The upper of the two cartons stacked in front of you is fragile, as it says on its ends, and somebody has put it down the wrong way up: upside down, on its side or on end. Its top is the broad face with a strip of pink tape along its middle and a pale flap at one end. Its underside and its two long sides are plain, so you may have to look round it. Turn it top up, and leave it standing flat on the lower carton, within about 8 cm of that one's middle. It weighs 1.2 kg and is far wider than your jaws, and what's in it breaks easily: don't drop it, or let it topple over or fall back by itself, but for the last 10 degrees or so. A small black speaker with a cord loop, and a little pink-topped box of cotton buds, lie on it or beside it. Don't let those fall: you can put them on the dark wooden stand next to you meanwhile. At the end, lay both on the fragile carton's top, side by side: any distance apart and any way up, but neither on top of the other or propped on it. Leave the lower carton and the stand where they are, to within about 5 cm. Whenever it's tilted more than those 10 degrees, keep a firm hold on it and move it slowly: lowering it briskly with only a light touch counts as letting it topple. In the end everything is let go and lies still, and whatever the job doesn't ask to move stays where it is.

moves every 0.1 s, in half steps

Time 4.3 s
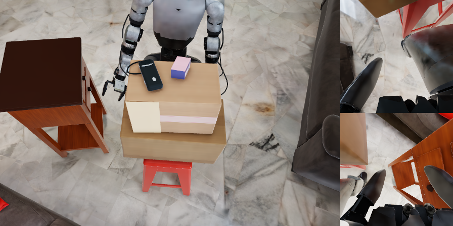C560 R430767426454568443416446503078e464692465 L559790438504595469407514533078e555701460

R508478483482494499500
R517456467462488498500
R514438461456486501500
R507434463461490505500
R492410461464488497500
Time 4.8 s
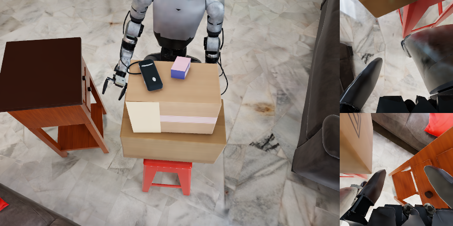C560 R432758422459554426416447508078e463692475 L559790438504595469407514533078e555701460

R484386453465484487500
R481362450465480479500
R482348443465480476500
R486340447466480475500
R491338451470482473500
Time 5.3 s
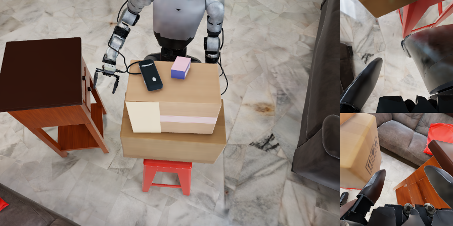C560 R429730412480541411408462504078e457687487 L559790438504595469407514533078e555701460

R498336455475482474500
R502336459478482474500
R511338461480484474500
R517338464483484474500
R530340467486484477500
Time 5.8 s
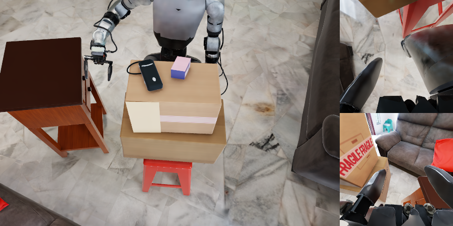C560 R431700404498531405402478495078e449680489 L559790438504595469407514533078e555701460

R538344470488484478500
R560356473491482481500
R571366475495482482500
R594390483498480485500
R610408489501480487500
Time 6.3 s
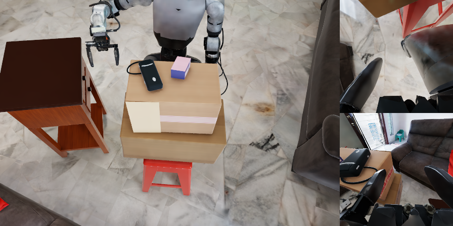C560 R446670396516525404402492482078e440672480 L559790438504595469407514533078e555701460

R625440500504478493500
R632458507507478495500
R627484512510478498500
R620496517511480499500
R596506517510484501500
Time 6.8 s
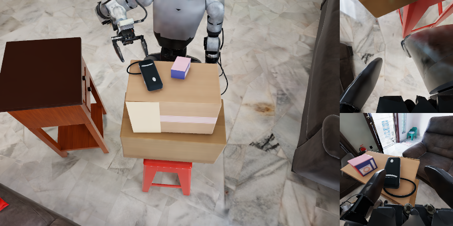C560 R474661396532527409406496465078e437668466 L559790438504595469407514533078e555701460

R577502513506488500500
R541502508504494498500
R516498504
R499494499
R494490497
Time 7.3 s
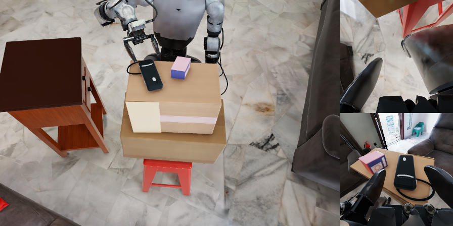C560 R484663398538532413409498459078e437666462 L559790438504595469407514533078e555701460

R494490497
R494490497
R494490497
R497494497
R497496497
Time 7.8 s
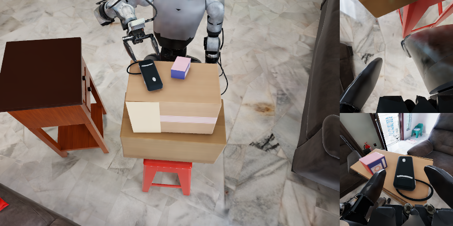C560 R484662398538530412409497460078e437666461 L559790438504595469407514533078e555701460

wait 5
R505516491504504501500
R511532483509508502500
R516550477511510502500
R516558474513510501500
R513558477510506501500
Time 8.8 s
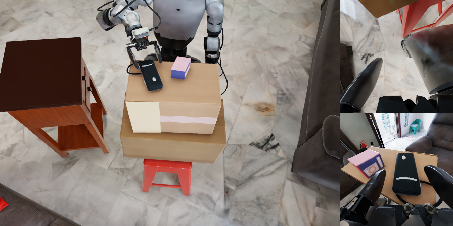C560 R486669394533535412406499465078e440669458 L559790438504595469407514533078e555701460

R510552480507504501500
R506542484
R505534488
R503520494499500501492
R504510498499500501492
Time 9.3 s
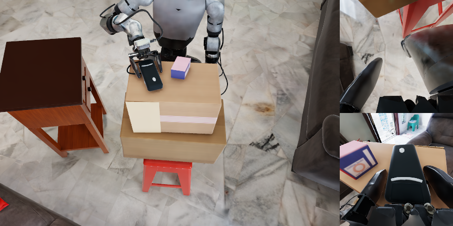C560 R487676391530537412406499467073e442673457 L559790438504595469407514533078e555701460

R504502501500500500484
R506502503500498500484
R506500503500498500484
R506500503500498500484
R506500503500498500484
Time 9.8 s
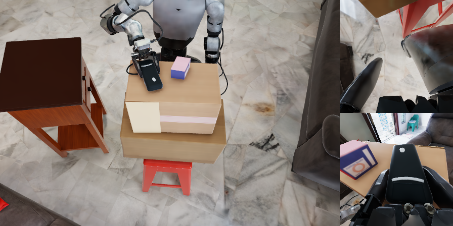C560 R487676391530537412406499467057e442673457 L559790438504595469407514533078e555701460

R506500503500498500492
R504500501500498500492
R504500501500498500492
R503500503
R501500501
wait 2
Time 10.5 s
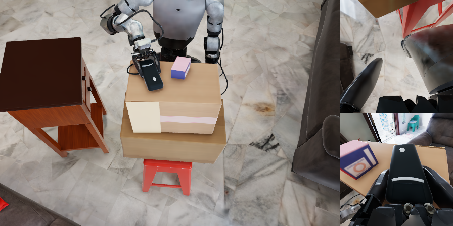C560 R487676391531537412406499466057e443673457 L559790438504595469407514533078e555701460

hold
hold
hold
hold
R490484499499504499490
R482468499499508499490
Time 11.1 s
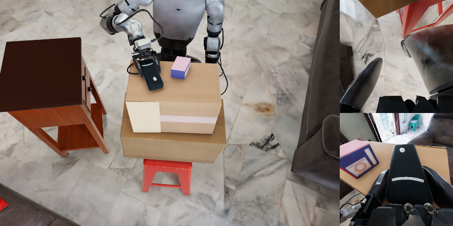C560 R487676391531538413406499466057e442673458 L559790438504595469407514533078e555701460

R455458502496518496490
R432452503491528495490
R400464506488540492490
R381470508485548492490
R363486516485556492490
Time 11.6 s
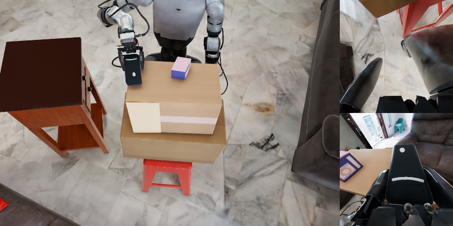C560 R468673394509537407400502491057e439671468 L559790438504595469407514533078e555701460

R358492519483558495490
R357506529487560496490
R360516535490558499490
R365528545493558502490
R368538550496558502490
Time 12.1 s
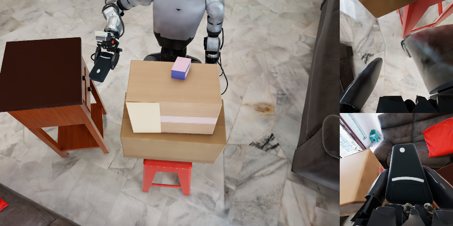C560 R439681403471535411406506533057e444676485 L559790438504595469407514533078e555701460

R371544558497558503490
R376548562500556503490
R379552571502556504490
R382554574502554504490
R385556579500554506490
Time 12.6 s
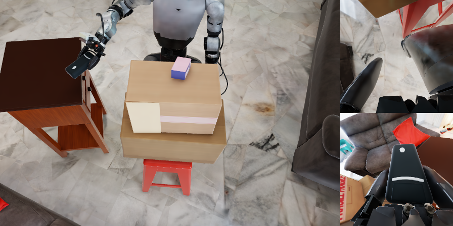C560 R414695418439538431427505568057e452681493 L559790438504595469407514533078e555701460

R389558583502554507490
R392558589503554508490
R395560591505554507490
R401558591505552507490
R405558592505552507490
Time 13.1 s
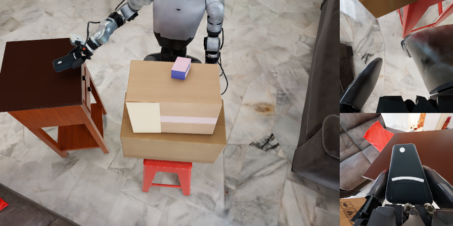C560 R393711436417540461458502591057e457685492 L559790438504595469407514533078e555701460

R423558581505544507490
R435556571506536508490
R457546550505524507490
R471536535503514508490
R484522521502508507490
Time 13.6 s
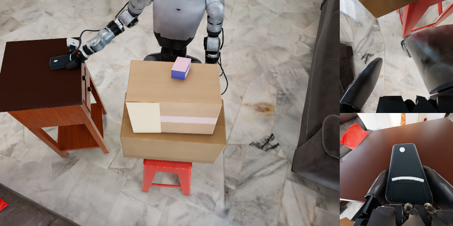C560 R383723447410539479478500597057e458688485 L559790438504595469407514533078e555701460

R489512512502504507490
R496508510
R499506510
R502508510
R502506510
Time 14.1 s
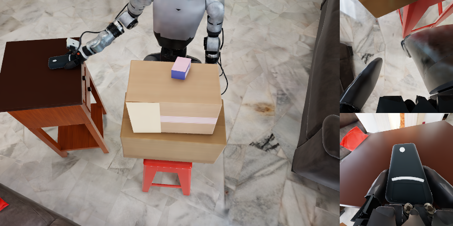C560 R381723447409536480479501598057e457688484 L559790438504595469407514533078e555701460

R502506510
R503506508
R502506507
R503506506
R503506506
R502506504
R502506504
R502506504
R502504504503500497522
R502504504503500497522
R502504504501502499515
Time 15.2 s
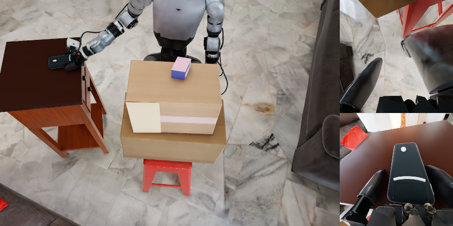C560 R382723447409536479477500597076e457688484 L559790438504595469407514533078e555701460

R500504506
R499502507
R499502504
R500504503
R509482502501500499500
R516462501501498499500
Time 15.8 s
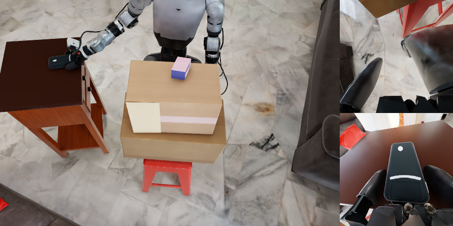C560 R383723450409539482480497598077e458688485 L559790438504595469407514533078e555701460

R527438482497486500500
R533416457492476503500
R546416434487460502500
R556418418487448502500
R566426406487436499500
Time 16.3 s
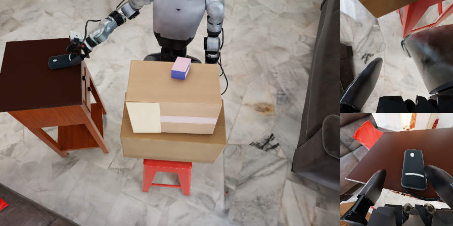C560 R392711443417540463459499591077e458684495 L559790438504595469407514533078e555701460

R575428400487430499500
R583432400487428499500
R587432401487428499500
R595432405489428498500
R596430409489428498500
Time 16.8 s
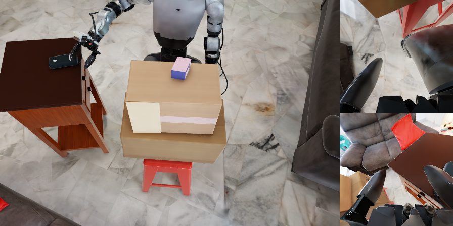C560 R410699424448540425419504558077e452676499 L559790438504595469407514533078e555701460

R599430415489428498500
R598428422489430498500
R603428426489430498500
R606426428489430498500
R610426435487430499500
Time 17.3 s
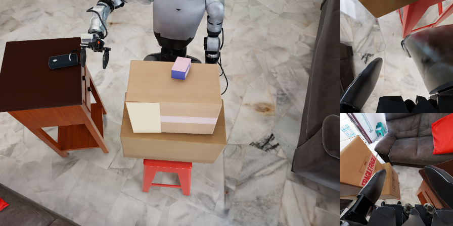C560 R432687408494538408401508509077e443669493 L559790438504595469407514533078e555701460

R612430442489430498500
R615436451491430498500
R615436456493430499500
R619442465494430500500
R620446472496430502500
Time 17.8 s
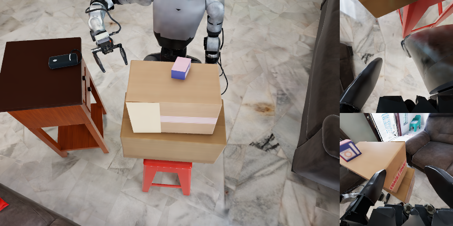C560 R455676398538535414408507462077e436663480 L559790438504595469407514533078e555701460

R624450480497430503500
R623456487499432504500
R624462494500432506500
R623466501500432508500
R621470504501434511500
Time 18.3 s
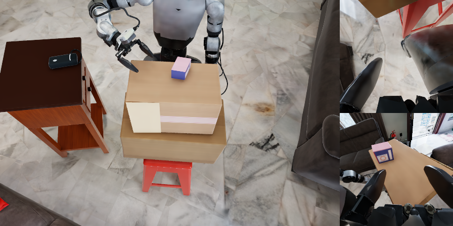C560 R486665394578536449444503417077e436656457 L559790438504595469407514533078e555701460

R619474509501436514500
R608476509501444514500
R598478508501450514500
R577480505499460513500
R562478503496466510500
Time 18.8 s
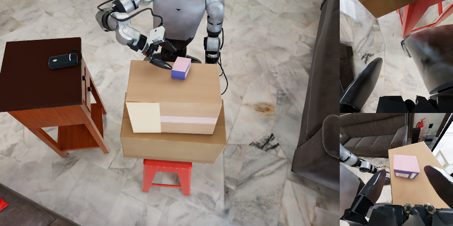C560 R510661397588545484481502402077e446651438 L559790438504595469407514533078e555701460

R534482501496482507500
R514484499496492502500
R503480500493496499500
R504476498491496498500
R504476498491496498500
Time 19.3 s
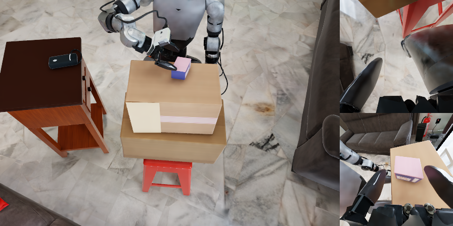C560 R512662397587548489486503401077e449650435 L559790438504595469407514533078e555701460

R504474498490496496500
R504480498493498496500
R501484499494498497500
R501490499
R500496500
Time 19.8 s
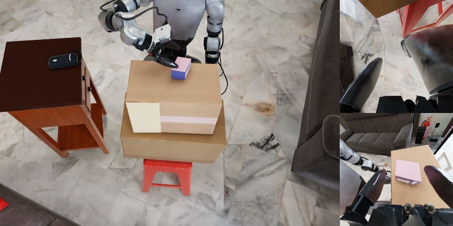C560 R513659397588547489488500401077e449649434 L559790438504595469407514533078e555701460

hold
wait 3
R506516497500502500500
R510532495500504500500
R515546492500506500500
R518550495
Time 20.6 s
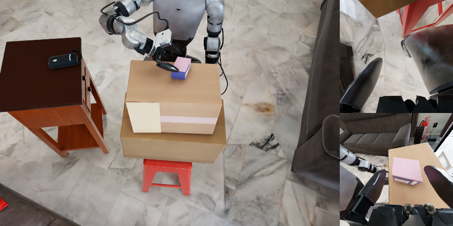C560 R514663396588546487485500401077e449652435 L559790438504595469407514533078e555701460

R521550498
R520546499
R516538501
R513532501
R509520502499500501492
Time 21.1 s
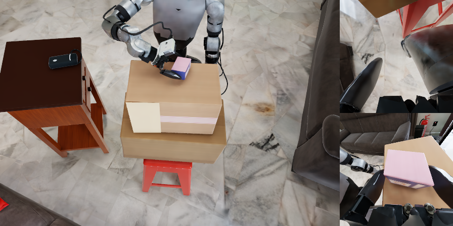C560 R517672395588546485484500401076e451657435 L559790438504595469407514533078e555701460

R506510503500500500492
R504504504501498501484
R504504504501498501484
R504504504501498501484
R504504504501498501484
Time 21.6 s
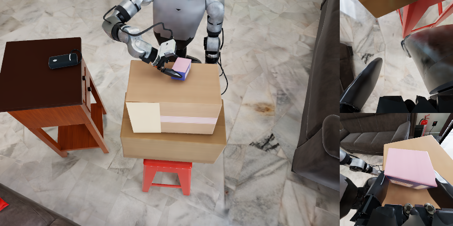C560 R517673395587546485483500401058e451658434 L559790438504595469407514533078e555701460

R503504503501498501484
R503502503500500500492
R501502501500500500492
R500502503500500500492
hold
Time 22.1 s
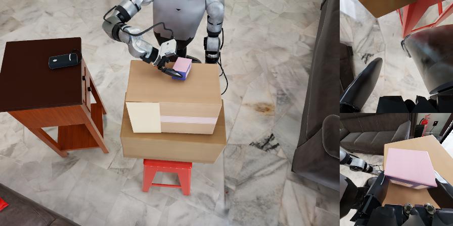C560 R518673395587546486484499401058e451658435 L559790438504595469407514533078e555701460

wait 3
R489482498500504500490
R480464495501508499490
R453452492500518494490
R434446489498526490490
R400454485497540489490
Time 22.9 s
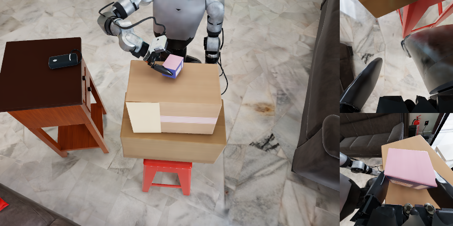C560 R509669394586546477473501404058e447656438 L559790438504595469407514533078e555701460

R383462483497548486490
R366472484495554485490
R363472484492556485490
R358478484490560488490
R358482484490560491490
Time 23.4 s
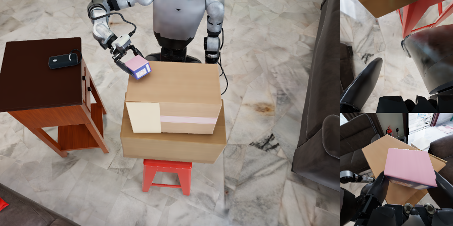C560 R475669391568542440432507427058e435656459 L559790438504595469407514533078e555701460

R356494488490562493490
R354506491491564495490
R356520498493564499490
R358530501494564500490
R362546509494564503490
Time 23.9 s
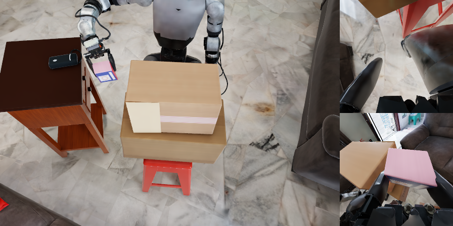C560 R444678392533542416406510468058e434659473 L559790438504595469407514533078e555701460

R361556516497564506490
R365564526499564507490
R367570530500564508490
R370578539502566510490
R372578543505566513490
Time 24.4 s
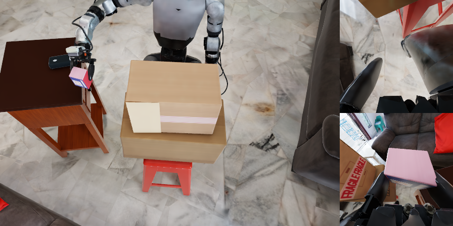C560 R416696399488545411402508517058e438669480 L559790438504595469407514533078e555701460

R381582548506566511490
R388586552509564511490
R407580545506554511490
R424576542506544511490
R448560531505528510490
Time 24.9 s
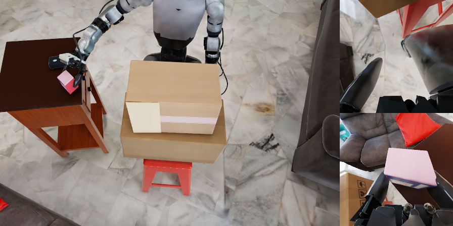C560 R396715408451547426417502556058e443678477 L559790438504595469407514533078e555701460

R464550522505518507490
R481534512503508506490
R492526506
R496512504
R500506503
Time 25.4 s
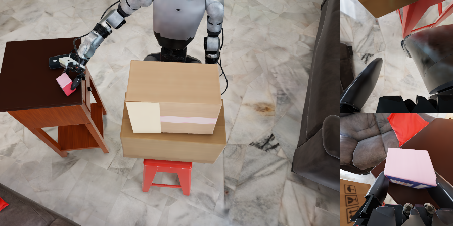C560 R392720410445546430421501562057e445680474 L559790438504595469407514533078e555701460

R502506504
R503506503
R503506503
R503506503
R503506503
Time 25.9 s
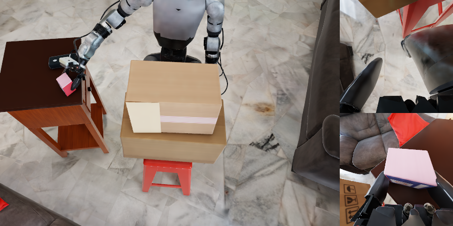C560 R392720410445546430421500561057e445680474 L559790438504595469407514533078e555701460

R502506504
R502504504
R502504504
R502504504
R500504503
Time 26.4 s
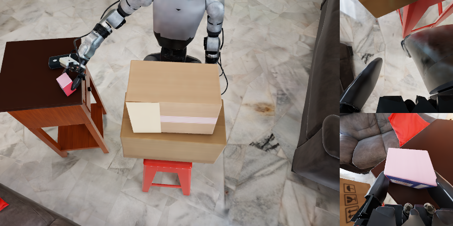C560 R392720410446546430421499561057e445680474 L559790438504595469407514533078e555701460

R500504503
R500504503
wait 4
R500502503500500500521
R501502501500500500521
R499496499499500501514
R495480487493500505500
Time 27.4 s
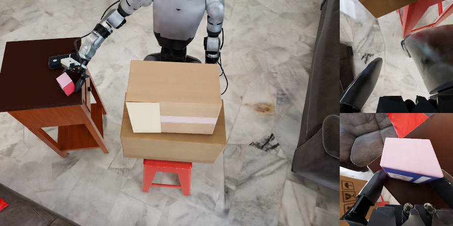C560 R393723412447550431421499561077e445680474 L559790438504595469407514533078e555701460

R495482487493500505500
R495484490494500503500
R497490494
R503474500500498500500 L519482476482502499500
R509456505 L537464453460506499500
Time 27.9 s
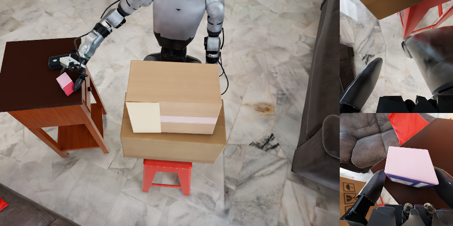C560 R392719411446547430420498560077e444679475 L561789437504593464407516533078e556700461

R521440498504488501500 L547452443455508496500
R532434486504482501500 L543448444460508493500
R542438468510468504500 L524442462463520496500
R553450454514458505500 L508434470462534498500
R563466446522448506500 L495422476459548501500
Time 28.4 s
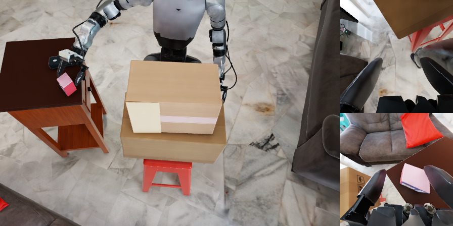C560 R398706406456549425411491546077e440673479 L569779430501581441411528537078e563699472

R574480443527442506500 L488416481458554502500
R575490447529440507500 L488406481458556505500
R576494450529440510500 L491402483461558505500
R574502457527440509500 L492394485465560506500
R573506464527438509500 L488390484466562510500
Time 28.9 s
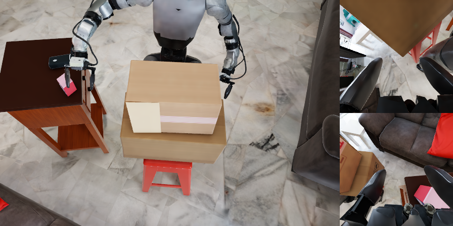C560 R418700391494561421402480492077e436663468 L568757425467559426435542563078e575692477

R572508474526438510500 L489384476471562511500
R571506478523438510500 L494380471475562510500
R571506484522436509500 L494378454483560506500
R569502487520436510500 L491378438489560506500
R566504495519436509500 L489380420503554503500
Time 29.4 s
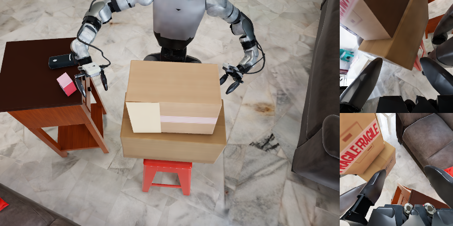C560 R435698385526572436421478443077e437659456 L566733416432549446470549582078e586683468

R571502500517434508500 L489386411514548499500
R570500504514434505500 L484394407529536492500
R571496505512434505500 L483396403538528485500
R567496510510434504500 L479402413547516478500
R567492512509434502500 L477406422551508471500
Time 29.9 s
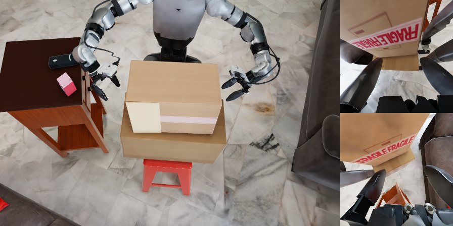C560 R452697385550578463461482410077e442658445 L561709395428566478499531595078e588671448

R559492516509440502500 L477420442549500467500
R552492515506448503500 L479432454545496465500
R543492512504458501500 L482450470537492469500
R539492508503464500500 L485458475527490473500
R521494503503480500500 L497476489515492484500
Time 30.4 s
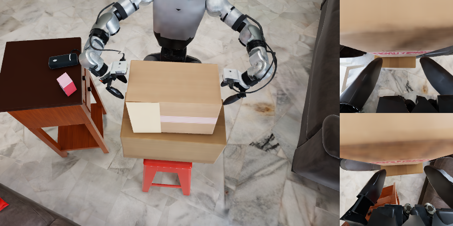C560 R463695387559580485495485401077e447657438 L556696385446584498502504600078e582661432

R510496501500492500500 L500488494505496494500
R503496500 L497492497
R507496498 L495484493
R504494496 L495482493496498504500
R504494496e501488496 L494482492495498506500
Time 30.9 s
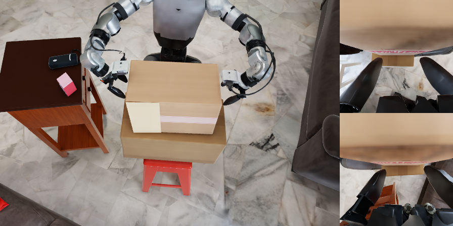C560 R463696388558580487497486401077e447657438 L556697386448586501501500600078e581660431

R503496497 L495484493496500504500
R504498498 L497488494
L500494497
hold
hold
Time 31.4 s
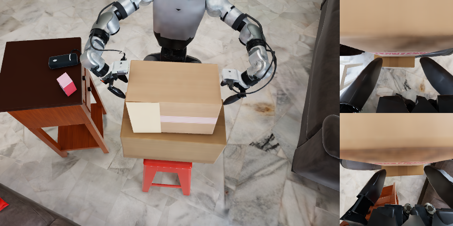C560 R464695388559580487497486401077e447656437 L556695385447585499501502600078e581659431

R503510497 L497510500
R506522497 L493520496
R508532497 L488528495
R508538500501502501500 L486532495499502499500
R504538501 L488530495
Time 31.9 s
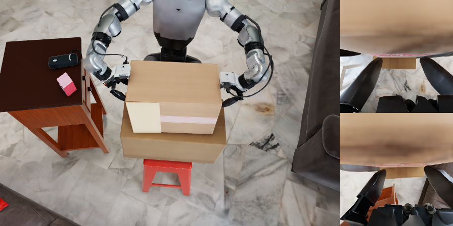C560 R465700387560579486496485401077e448658437 L554699385447585499501502600078e580661430

R504534501 L488526495e494498495
R514520499 L481516497500504500500e497492494
R524508500500498500500 L473508503500504503500
R527500500499494499500 L472502504500506506500
R533496500497490494500 L468496503499508507500
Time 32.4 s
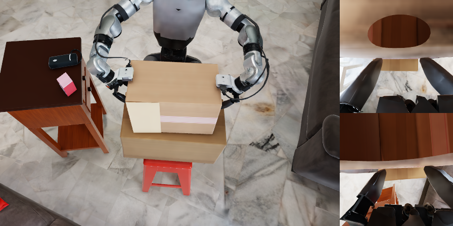C560 R467703387559579485495485401077e449659437 L552702384447585499502503600078e579660430

R540494498497488492500e504492493 L462494503499510510500
R548492498495486490500e505492491 L456492503499512510500
R552490499495486487500 L452490505498514511500
R554488497494484486500 L449490505498516511500
R552486496495484487500 L449490505498516511500
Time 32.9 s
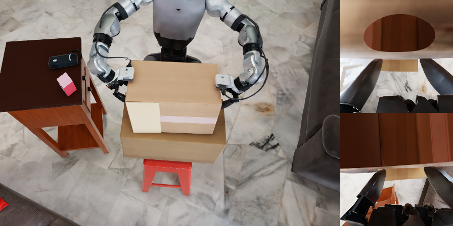C560 R467703387558580485495485401077e448658437 L551702384447585499502502600078e580660430

R551486495495484487500 L451490504498514511500e490494491
R551488495494484489500 L451490504498514511500e490494491
R549488496494486489500 L451492507499516513500
R551486498494484489500 L452490505498516514500
R551486498495484487500 L452490505496516513500
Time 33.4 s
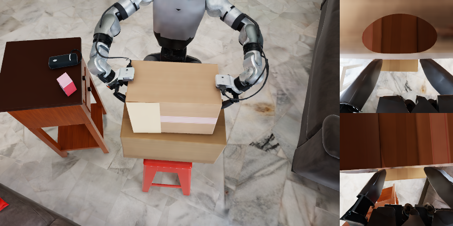C560 R468703386558580485495485401077e448658437 L551702384447585499501502600078e580659430

R549488496495484487500 L451490504496516513500
R549488496494486486500 L452490505498516511500
R549488496492486488500 L452490505498516511500
R551488498494484489500 L452490505498516511500
R549488496495484487500 L452490505498516511500
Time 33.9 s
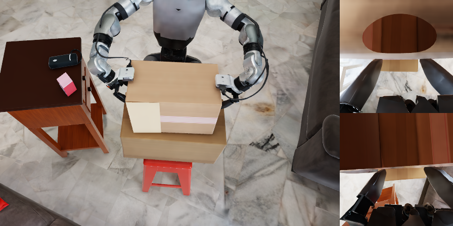C560 R468703386558580485495485401077e448658437 L551702384447585499501502600078e580659430

R549488496495484487500 L451490504498516511500
R549488496495484487500 L451490504498516511500
R549488496494486489500 L451490504498516511500
R556476492491484486500 L449480500495516514500
R562464486488482486500 L446470497492516515500
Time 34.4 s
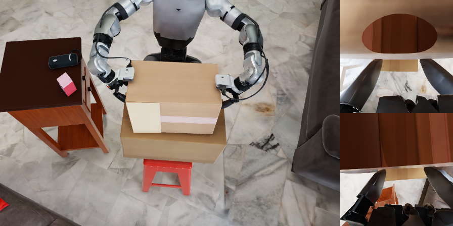C560 R468703386558580485495485401077e448657437 L551702384447585499501502600078e580659430

R562456486487482485500 L443460497491516516500
R560448484487482485500 L442450496491518516500
R562444486484482485500 L443446494488518516500
R562442486482482484500 L445446496485518516500
R563442487478480483500 L445448496481518518500
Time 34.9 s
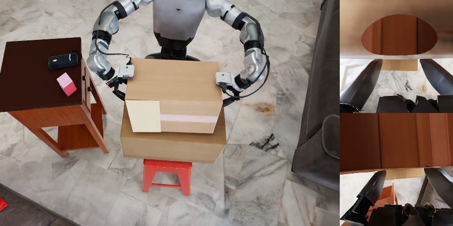C560 R467699386557580483495483402077e447656438 L551698384448585497501504600078e581657430

R562442486475482483500 L442446496478518518500
R562438486467482483500 L439442493470518518500e507478507
R563438487462482482500 L437442494465520517500e512478511
R563440487457480482500 L436448496461520519500
R565442488455480484500e485488519 L435454497458522519500
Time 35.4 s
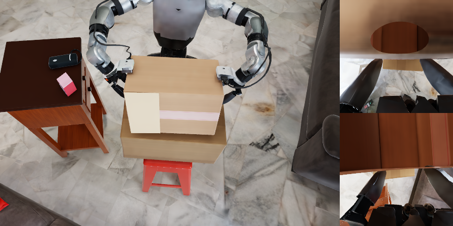C560 R467694384556577470495467406077e442654443 L551693382447583483501521598078e585654435

R566442487451478482500e485488519 L436452496456522519500
R567444488451478482500 L430448496454524521500
R566450493451478482500 L432450498454524521500
R568448497451478482500 L428450499451524521500
R569446495448476483500 L426450501450526522500
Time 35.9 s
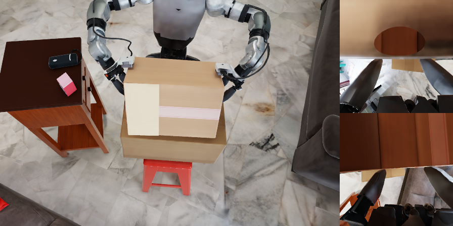C560 R466691383555568452496445417077e438652450 L550692380446576464501543590078e589653441

R571444497447476481500 L425448502449526521500
R572444501447474481500 L425448505450526522500
R572444504447474481500 L423450511449528524500
R575446506447474481500 L423452514449528524500
R575448509447474481500 L420452517449528524500
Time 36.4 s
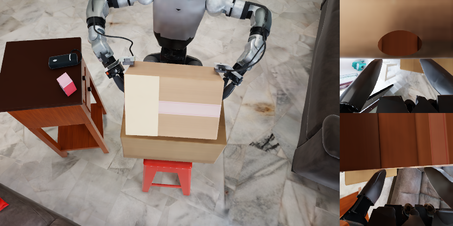C560 R466691383554555436496426433078e436653456 L550692380445564446501565576078e592653446

R576452515447474481500 L417454519450528525500
R576454518447474481500 L419456524452528526500
R577458522450472481500 L419462529452530526500
R576460523450472481500 L419464532453528528500
R573464526451472480500 L421466533453528528500
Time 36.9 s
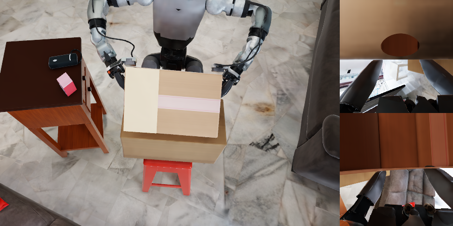C560 R466693384552540425498412452078e435655460 L549694380444549433500581559078e593654450

R574468529452472481500 L421468536456528528500
R572474531454474480500 L422472538456528528500
R569478531455474481500 L423476540456528528500
R565484532455476481500 L424482542456528528500
R564486531455476481500 L425484540457526526500
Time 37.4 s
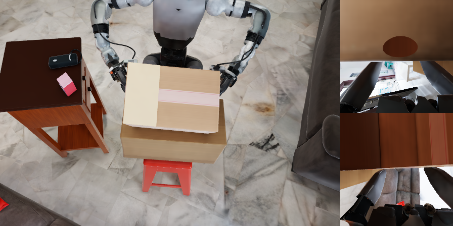C560 R466698388552518417500402478078e436663464 L549699383444528422500594533078e593658451

R562494532457478482500 L430488542460526526500
R562498532458478484500 L433492541460524526500
R560502533460478485500 L435498541463524526500
R558506531464478486500 L437502540464524524500
R558508528471478484500 L438500538470524521500
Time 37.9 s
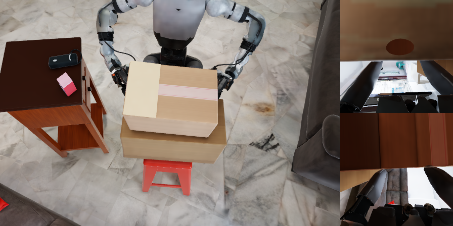C560 R465704392551498414502400503078e440672465 L548705386443507418499600509078e591667451

R558508526475478483500 L438500535476524521500
R561506523482478484500 L441496533481522521500
R562502518487478485500 L442494528487522520500e483538501
R562498516491478483500 L440492527492522520500
R563498511494478483500 L442492523495522520500
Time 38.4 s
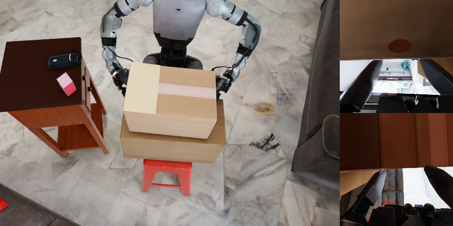C560 R465707393551490415503401513078e443676464 L548709387442499418498600500078e589673452

R561500510496478483500 L440494524498524520500
R563500511498478485500 L442496525499522518500
R563508514501478484500 L441504530504522517500
R563514517505476486500 L442512531508522515500
R563522520508476488500 L441522535512522514500
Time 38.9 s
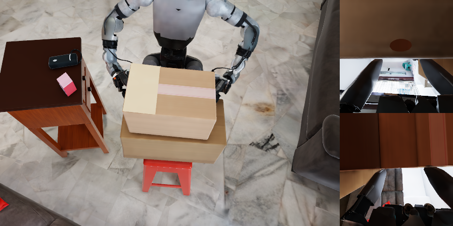C560 R465709393551488415502401515078e445678462 L548709387442496419497600497078e588675451

R565528524514476491500 L442532540516522512500
R565526524514478491500 L444528538515522511500
R565524524514478491500 L441526538516522509500
R565524524512478490500 L441524538516522509500
R565524524512478490500 L441524538517522511500
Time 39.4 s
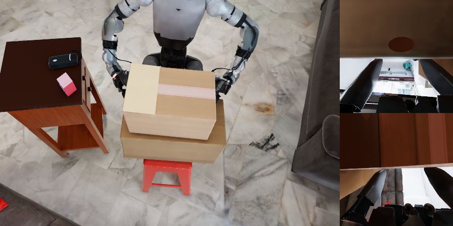C560 R465709393551487415501401515078e445678461 L548709386442495419497600496078e588676451

R565524524512478490500 L442524540516522512500
R565524524514478491500 L442524540516522512500
R563522523514478491500 L442524540516522512500
R566522522514478491500 L442524540517522511500
R563524523512478490500 L442522540516522512500
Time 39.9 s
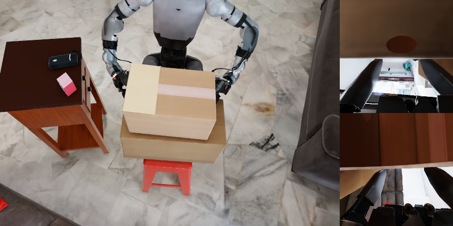C560 R465709393552488415501401515078e445678461 L548710386442495419497600496078e588676451

R563524523512478490500 L442522540516522512500
R563524523512478490500 L442522540515522511500
R565524524514478491500 L442522540515522511500
R565524524514478491500 L442522540515522511500
R555520520511482491500 L452520535513518509500
R543518518510484492500 L460516529512516508500
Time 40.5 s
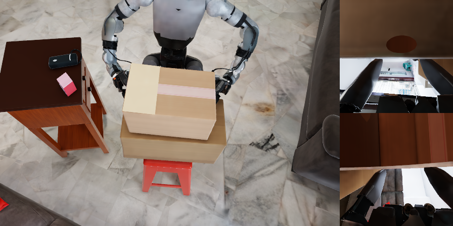C560 R465709393552487415501401515078e445678461 L548710386442495419497600496077e588676451

R530514514508488494500 L473512521510512507500
R516510509506492497500 L487508515506508505500
R503506506504496498500 L498506509504504504500
R493504502501500499500 L510504501501500501500
R476504521503504494500 L512504505
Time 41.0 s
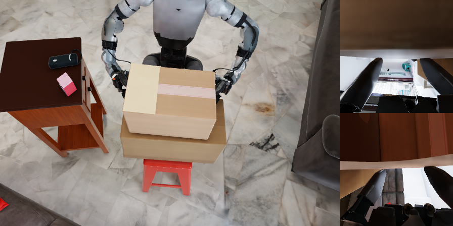C560 R464709393552488416500401514078e445678461 L549710387441496420496600498077e588675451

R459506539502508491500 L512504511
R444502544508518483500 L513504515
R439496537510526474500 L514504518
R439488526511534464500 L514504518
R441486514511538458500 L514504518
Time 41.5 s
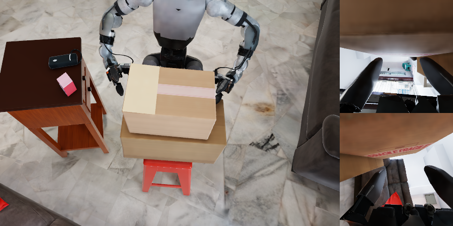C560 R453709400538486409488401510078e443677467 L551710388441495419496600497077e589675452

R438484509512540454500 L514506521
R435484509512542451500 L514508521
R434484507513542450500 L514506521
R434484507512542448500 L515506522
R432486509510540447500 L515506522
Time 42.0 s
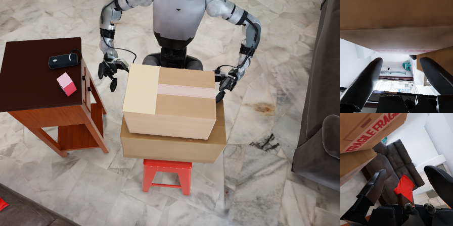C560 R438706402500488401453412511078e441675476 L555710391442495419495600497077e590673453

R431490510510540447500 L514506523
R430492512512538446500 L514506523
R428494513512538446500 L515506525
R429494516510538444500 L515504525
R429496516510538444500e494480524 L515504525
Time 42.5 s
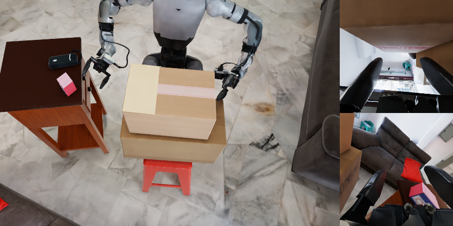C560 R423704404469501405427436523078e439670480 L558709395442494419495600496077e591671455

R429500519509536443500e495480523 L514504523
R429498519507536444500 L514504523
R430500523507534444500 L515504525
R430504526507534444500 L515504525
R432508527506534443500 L515504525
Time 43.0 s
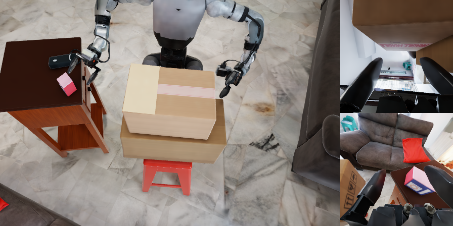C560 R408704408451523416415468541078e437665483 L561708398441494419495600496077e592669456

R435510530506534446500 L515504525
R442512531505532450500 L514506523
R445514531505528456500 L512506522
R453512528505524464500 L511508521
R460510526504520471500 L511508518
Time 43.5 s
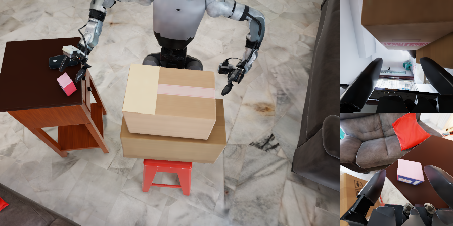C560 R398706412446542428419494558078e436662483 L563707400441494419495600496078e593668457

R478506518504510484500 L508508515
R486502512503504494500 L506508514
R493498507 L505510513
R493498507 L503510511
R493498507 L503510511
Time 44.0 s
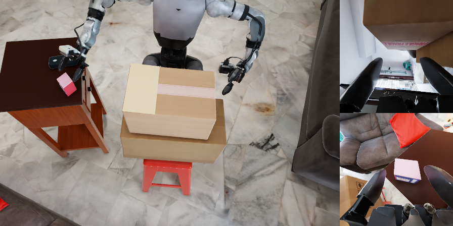C560 R396707414446547430421500561078e436661483 L564707401441494419495600496078e593668457

R493498507 L503510511
R495498506 L502508507
R497500503 L502506504
L501504501
hold
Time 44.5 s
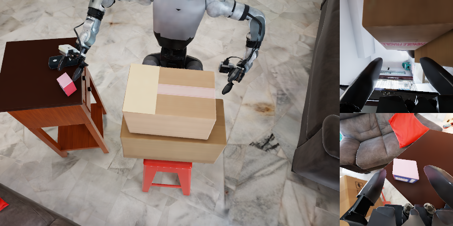C560 R395707414446547431421499561078e436661483 L564708402441495420496600498078e593668458

hold
hold
R497516494
R494530489
R491548486
R491558489
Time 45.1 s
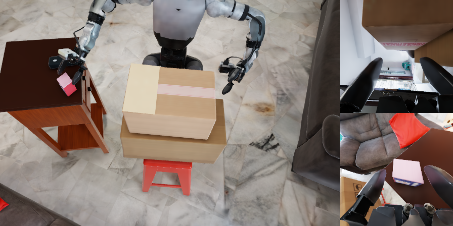C560 R394711411445546430421500561078e437665479 L564708402441496420496600498078e593668458

R491560492
R490552493
R491542498
R496536496
R499522499501498501492
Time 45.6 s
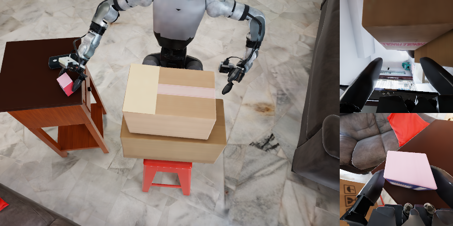C560 R392720409445547431421499562078e439672473 L564708402441496420495600498078e593668458

R503514500501498501492
R506506500500498500484
R508506497501498499484
R508506497501498499484
R508506497501498499484
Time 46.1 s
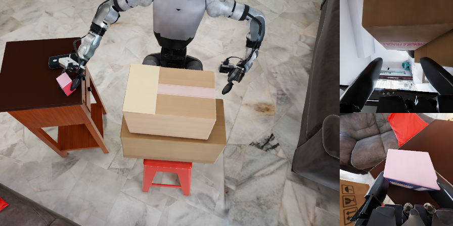C560 R391720410445546431421498562058e439672472 L564708402441496420495600498078e593668458

R508506497501498499484
R507506498501498499492
R506506500501500499492
R504506501501500499492
R503506500
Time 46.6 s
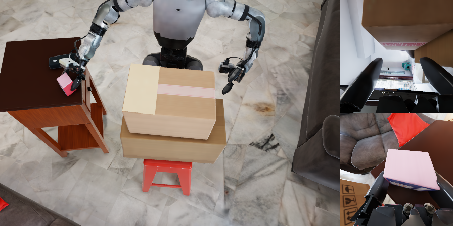C560 R392720409445546430421498561058e439673472 L564708402441496420495600498078e593668458

R501506501
R500506503
R502506504
R502506504
R502504504
R502504504
R507484498500498497490
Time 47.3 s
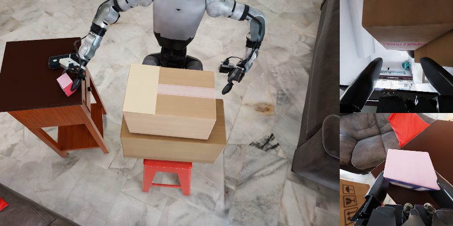C560 R392720409445545430421498561058e440673472 L564708402441496420495600498078e593668458

R511464494500496497490
R530440476497490497490
R542420454492486500490
R562400432485478502490
R578398423484472499490
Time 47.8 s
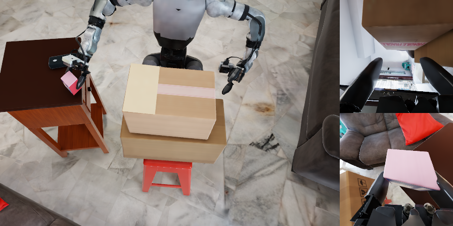C560 R402711404455549426414500552058e436665476 L564708402441496420495600498078e593668458

R592400419484470499490
R600400420484470499490
R607398424483468501490
R608398428483468501490
R613400435485466502490
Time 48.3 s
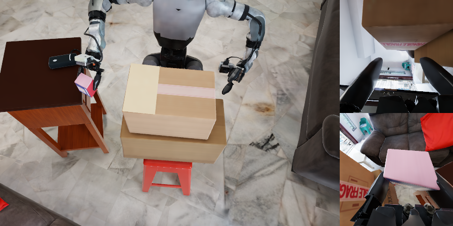C560 R426695389476546414404504529057e434659472 L564708402441496420495600498078e593668458

R616400441485466502490
R621408450487466502490
R625418457489466501490e504500457
R629428468490464502490e508508453
R632436474490464502490
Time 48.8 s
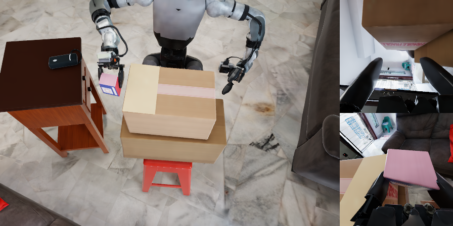C560 R454681380501541409400505501057e435659462 L564708402441496420495600498078e593668458

R633444478492464503490
R638458485494464503490
R638472491497464503490
R639480496499464504490
R640486500500466506490
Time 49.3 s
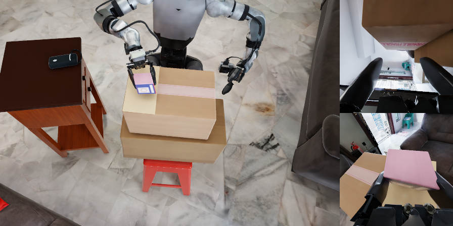C560 R486675377527542413404502472057e442661447 L564708402441496420495600498078e593668458

R637492503500466506490
R630502505503470506490e566516433
R621504504503474506490e571516440
R598510502500480506490
R575514498496484504490
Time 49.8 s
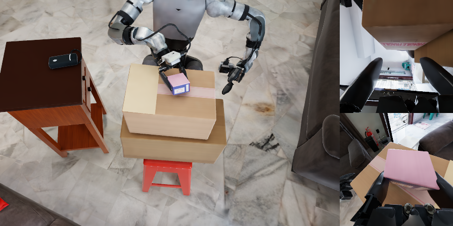C560 R515680380544549425414501449057e455665434 L564708402441496420495600498078e593668458

R545516492496492502490
R532512491493496499490
R514500488491500498490
R507502493494500497490
R501502496
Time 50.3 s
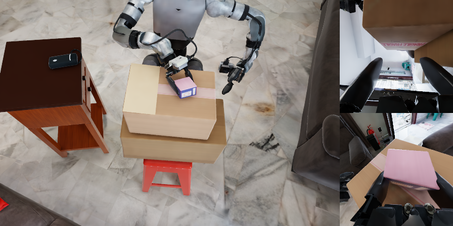C560 R520684380547547425415500447057e459668433 L564708402441496420495600498078e593668458

R501498496
R500498497
R500498497
R500496497
R500496497
R500496497
R500496497
R500496497497500500522
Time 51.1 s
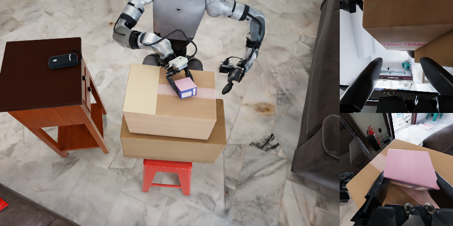C560 R520685380547548426415500447061e459668433 L564708402441496420495600498078e593668458

R500496497497500500522
R500490494496500499514
R502480491494502495500
R501480493496502496500
R500484494
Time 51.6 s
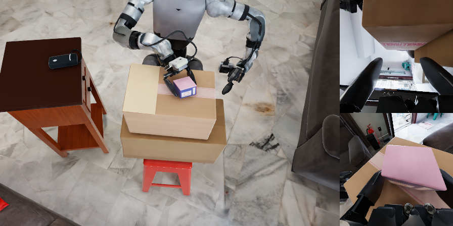C560 R520685380546548425415499447077e459668433 L564708402441496420495600498078e593668458

R501490499
R495476509
R489456517
R476444527499502499500
R463442531500506497500
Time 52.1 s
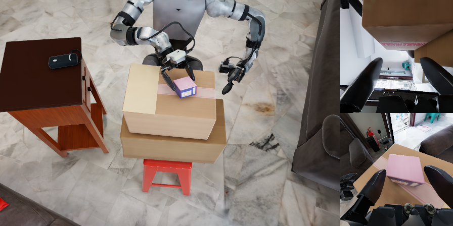C560 R517677382545546423414499449077e456665434 L564708402441496420495600498078e593668458

R436454534497516494500
R415470534495524493500
R388492531492536490500
R372500527490544488500e442534593
R362510526488552489500e451538607
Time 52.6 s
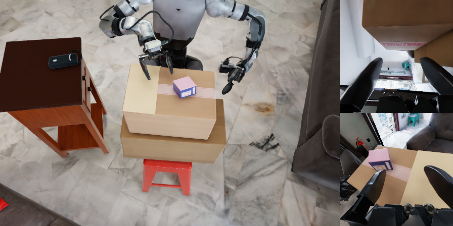C560 R496675388529543415405502468077e444667446 L564708402441496420495600498078e593668458

R357510524485558492500
R353512528487560496500
R353514531490560496500
R356520539493560499500
R356524545494560500500
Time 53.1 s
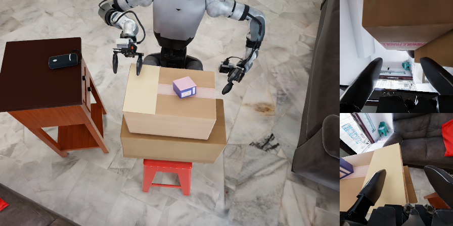C560 R460682397485539409402506519077e439672474 L564708402441496420495600498078e593668458

R360528553496558502500
R363532559497558503500
R363540567500558503500
R366544573502558504500
R371548583503556506500
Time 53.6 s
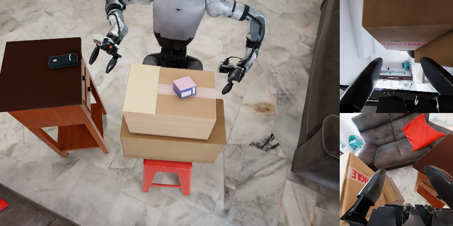C560 R430691412447539425420507560077e445674491 L564708402441496420495600498078e593668458

R374550588505556507500
R378552595506556505500
R380554599506554505500
R386554604509552505500
R389554607509552505500
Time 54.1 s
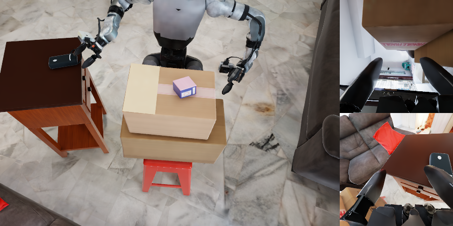C560 R407701429423538450447505585077e451676498 L564708402441496420495600498078e593668458

R401548602509548505500
R411546598509544505500
R429536581509536505500
R444530571507530504500
R468518547506516503500
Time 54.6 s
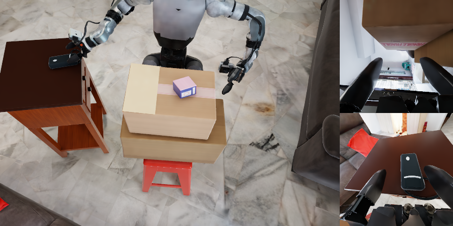C560 R388710446410537478477502597077e453679496 L564708402441496420495600498078e593668458

R486510530506508503500
R496504516507502501500
R499504513507500501500
R499504513506500500500
R499504513
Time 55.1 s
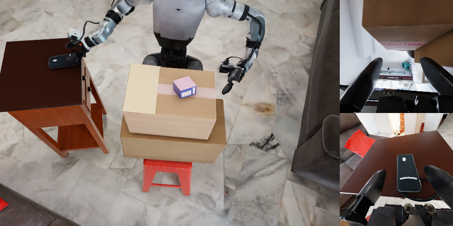C560 R387710448409537480479501598077e453680496 L564708402441496420495600498078e593668458

R499504510
R500502506
hold
hold
hold
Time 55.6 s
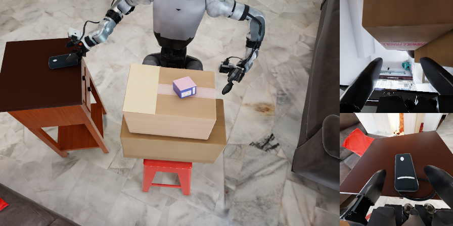C560 R387711449409538481479499598077e453679496 L564708402441496420495600498078e593668458

hold
R494514497500496500500
R487528496500492500500
R480540498501494501500
R479548500501494501500
R482548499
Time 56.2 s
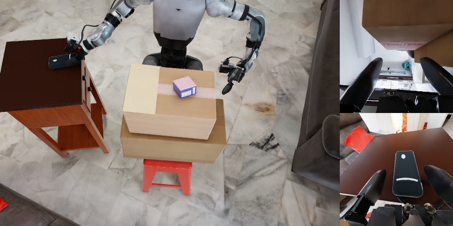C560 R384716448410537477475499597077e453681493 L564708402441496420495600498078e593668458

R485546502
R489538503
R492532503
R496520502500500500492
R500512500501500499492
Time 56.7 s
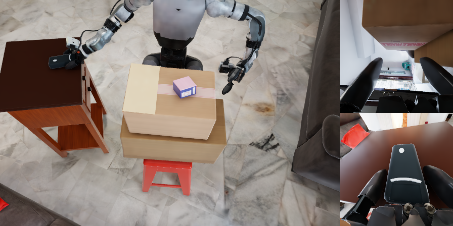C560 R381723449410537477474499597072e452683488 L564708402441496420495600498078e593668458

R503506500501500499484
R504504498500500500484
R503504497499498499484
R503504497499500499484
R501504499500500500484
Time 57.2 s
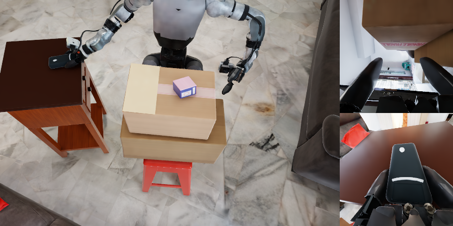C560 R381723448410537476474499597057e452683488 L564708402441496420495600498078e593668458

R503504500500500500492
R503504500501500499492
R503504500501500499492
R503504500
hold
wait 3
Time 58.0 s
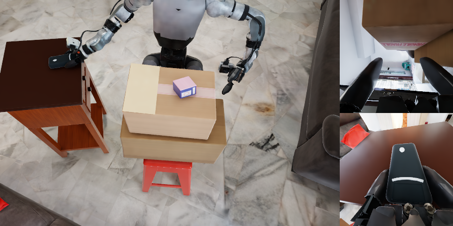C560 R381723448410536477474499597057e452683488 L564708402441496420495600498078e593668458

hold
R507484493499498499490
R511464488499496499490
R527442468496488499490
R533422449493484502490
R553414424490478505490
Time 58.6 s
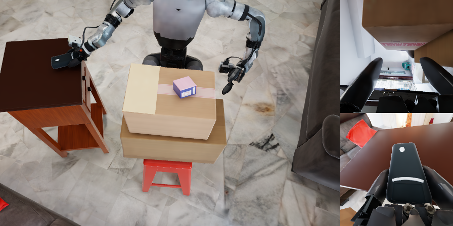C560 R388717443413541471467498594057e452680493 L564708402441496420495600498078e593668458

R568416410489472503490
R582416404489468503490
R588416404490468502490
R593420406490466502490
R598422408490466502490
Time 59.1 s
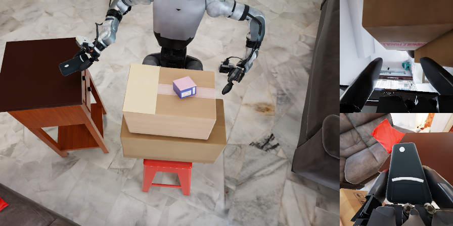C560 R407703424424540449445502584057e449678493 L564708402441496420495600498078e593668458

R599422412490466502490
R602422414489464501490
R607426421490464499490
R610430424492464500490
R614436428492462500490
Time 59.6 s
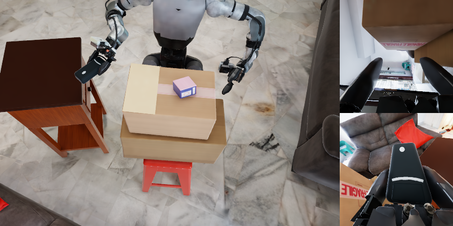C560 R431688405442537428424506565057e444677481 L564708402441496420495600498078e593668458

R616442435493462502490
R620450442496460502490
R623456445497460503490
R629468450500460503490
R632480456503462503490
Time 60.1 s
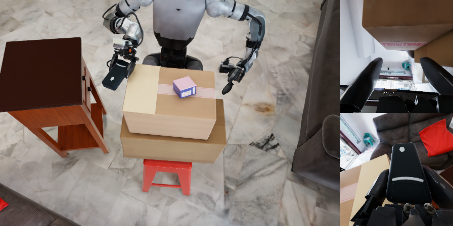C560 R460678391467534412407505537057e445678462 L564708402441496420495600498078e593668458

R629494463504464504490
R622506467507468507490
R599516474506476508490
R581520479503482508490
R546524485500490506490
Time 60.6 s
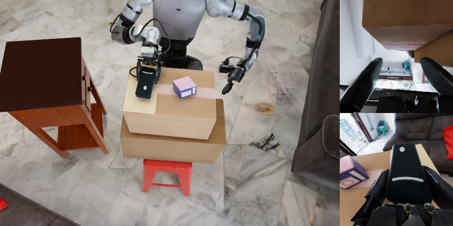C560 R484682386486539409401499515057e454680448 L564708402441496420495600498078e593668458

R528520487496494502490
R509512490
R505504491494502497490
R505498491496500496490e511508502
R507496493497500494490e510508501
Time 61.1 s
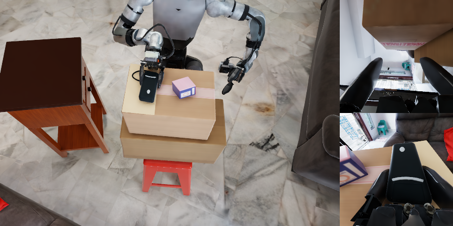C560 R485686385485537408401495515057e455682449 L564708402441496420495600498078e593668458

R505496494498500493490
R507496495500498494490
R506496497500498494490
R506496497498498493490
R508494497498498493490
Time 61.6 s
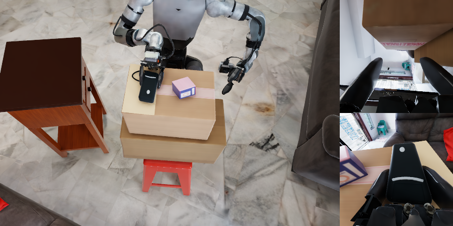C560 R485686385485537409401495515057e456682449 L564708402441496420495600498078e593668458

R508494497498498493490
R508496497498498493522
R508496497498498493522
R503494497498500496515
R500494497
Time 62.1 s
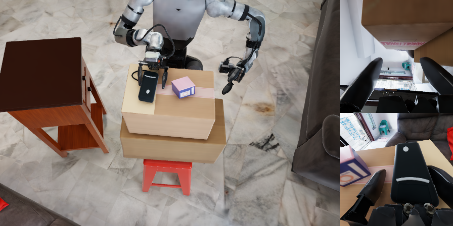C560 R487686385487538408401498513077e456683449 L564708402441496420495600498078e593668458

R500494497
R498494496
R499494499
R496476504
R494458513
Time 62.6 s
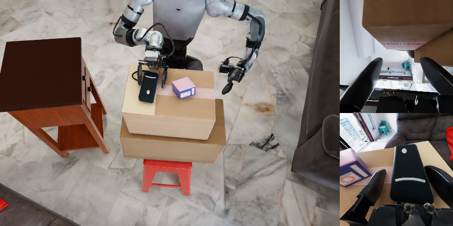C560 R486684385487537408401499514077e455682449 L564708402441496420495600498078e593668458

R480446522499502499500
R463444529500506500500
R434452534500510500500
R413460537500512500500
R400474536499514499500
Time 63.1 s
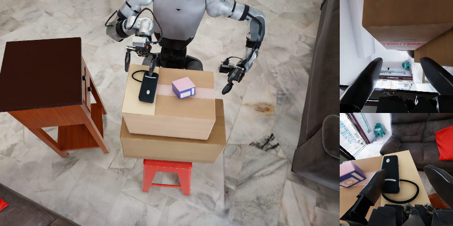C560 R473674392479538410402498521077e448676452 L564708402441496420495600498078e593668458

R402476533497512497500
R418480525496510499500e450462576
R432480519496510499500e461462567
R464486507494506497500
R485492502
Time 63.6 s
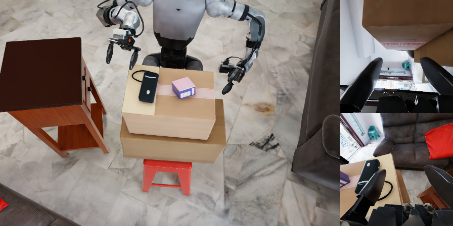C560 R458671397473537411404499528077e438670465 L564708402441496420495600498078e593668458

R496494499
R494498500
R494500500
R494500500
R494500500
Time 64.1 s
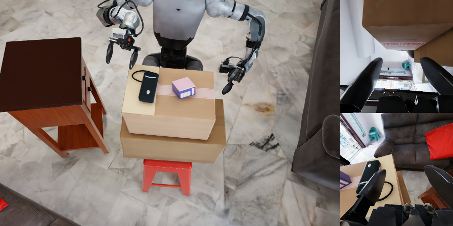C560 R458671397473536411404499528077e438670465 L564708402441496420495600498078e593668458

hold
hold
hold
hold
hold
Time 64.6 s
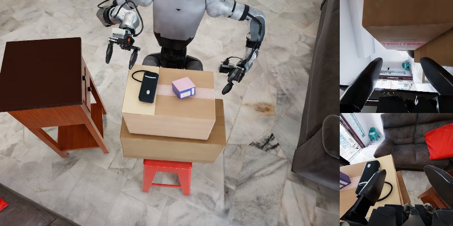C560 R457671397473536411404499529077e438670466 L564708402441496420496600498078e593668458

hold
hold
hold
hold
hold
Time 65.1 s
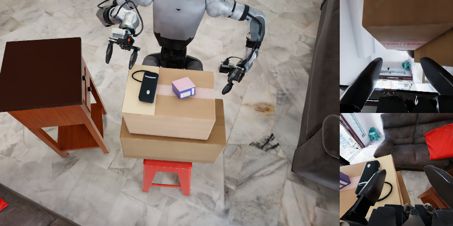C560 R457671397473536411404499529077e438670466 L564708402441496420496600498078e593668458

hold
hold
hold
hold
hold
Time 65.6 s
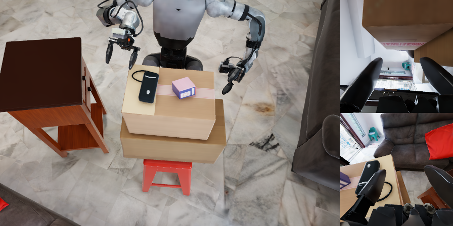C560 R457671397473536411404499529077e438670466 L564708402441496420496600498078e593668458

done
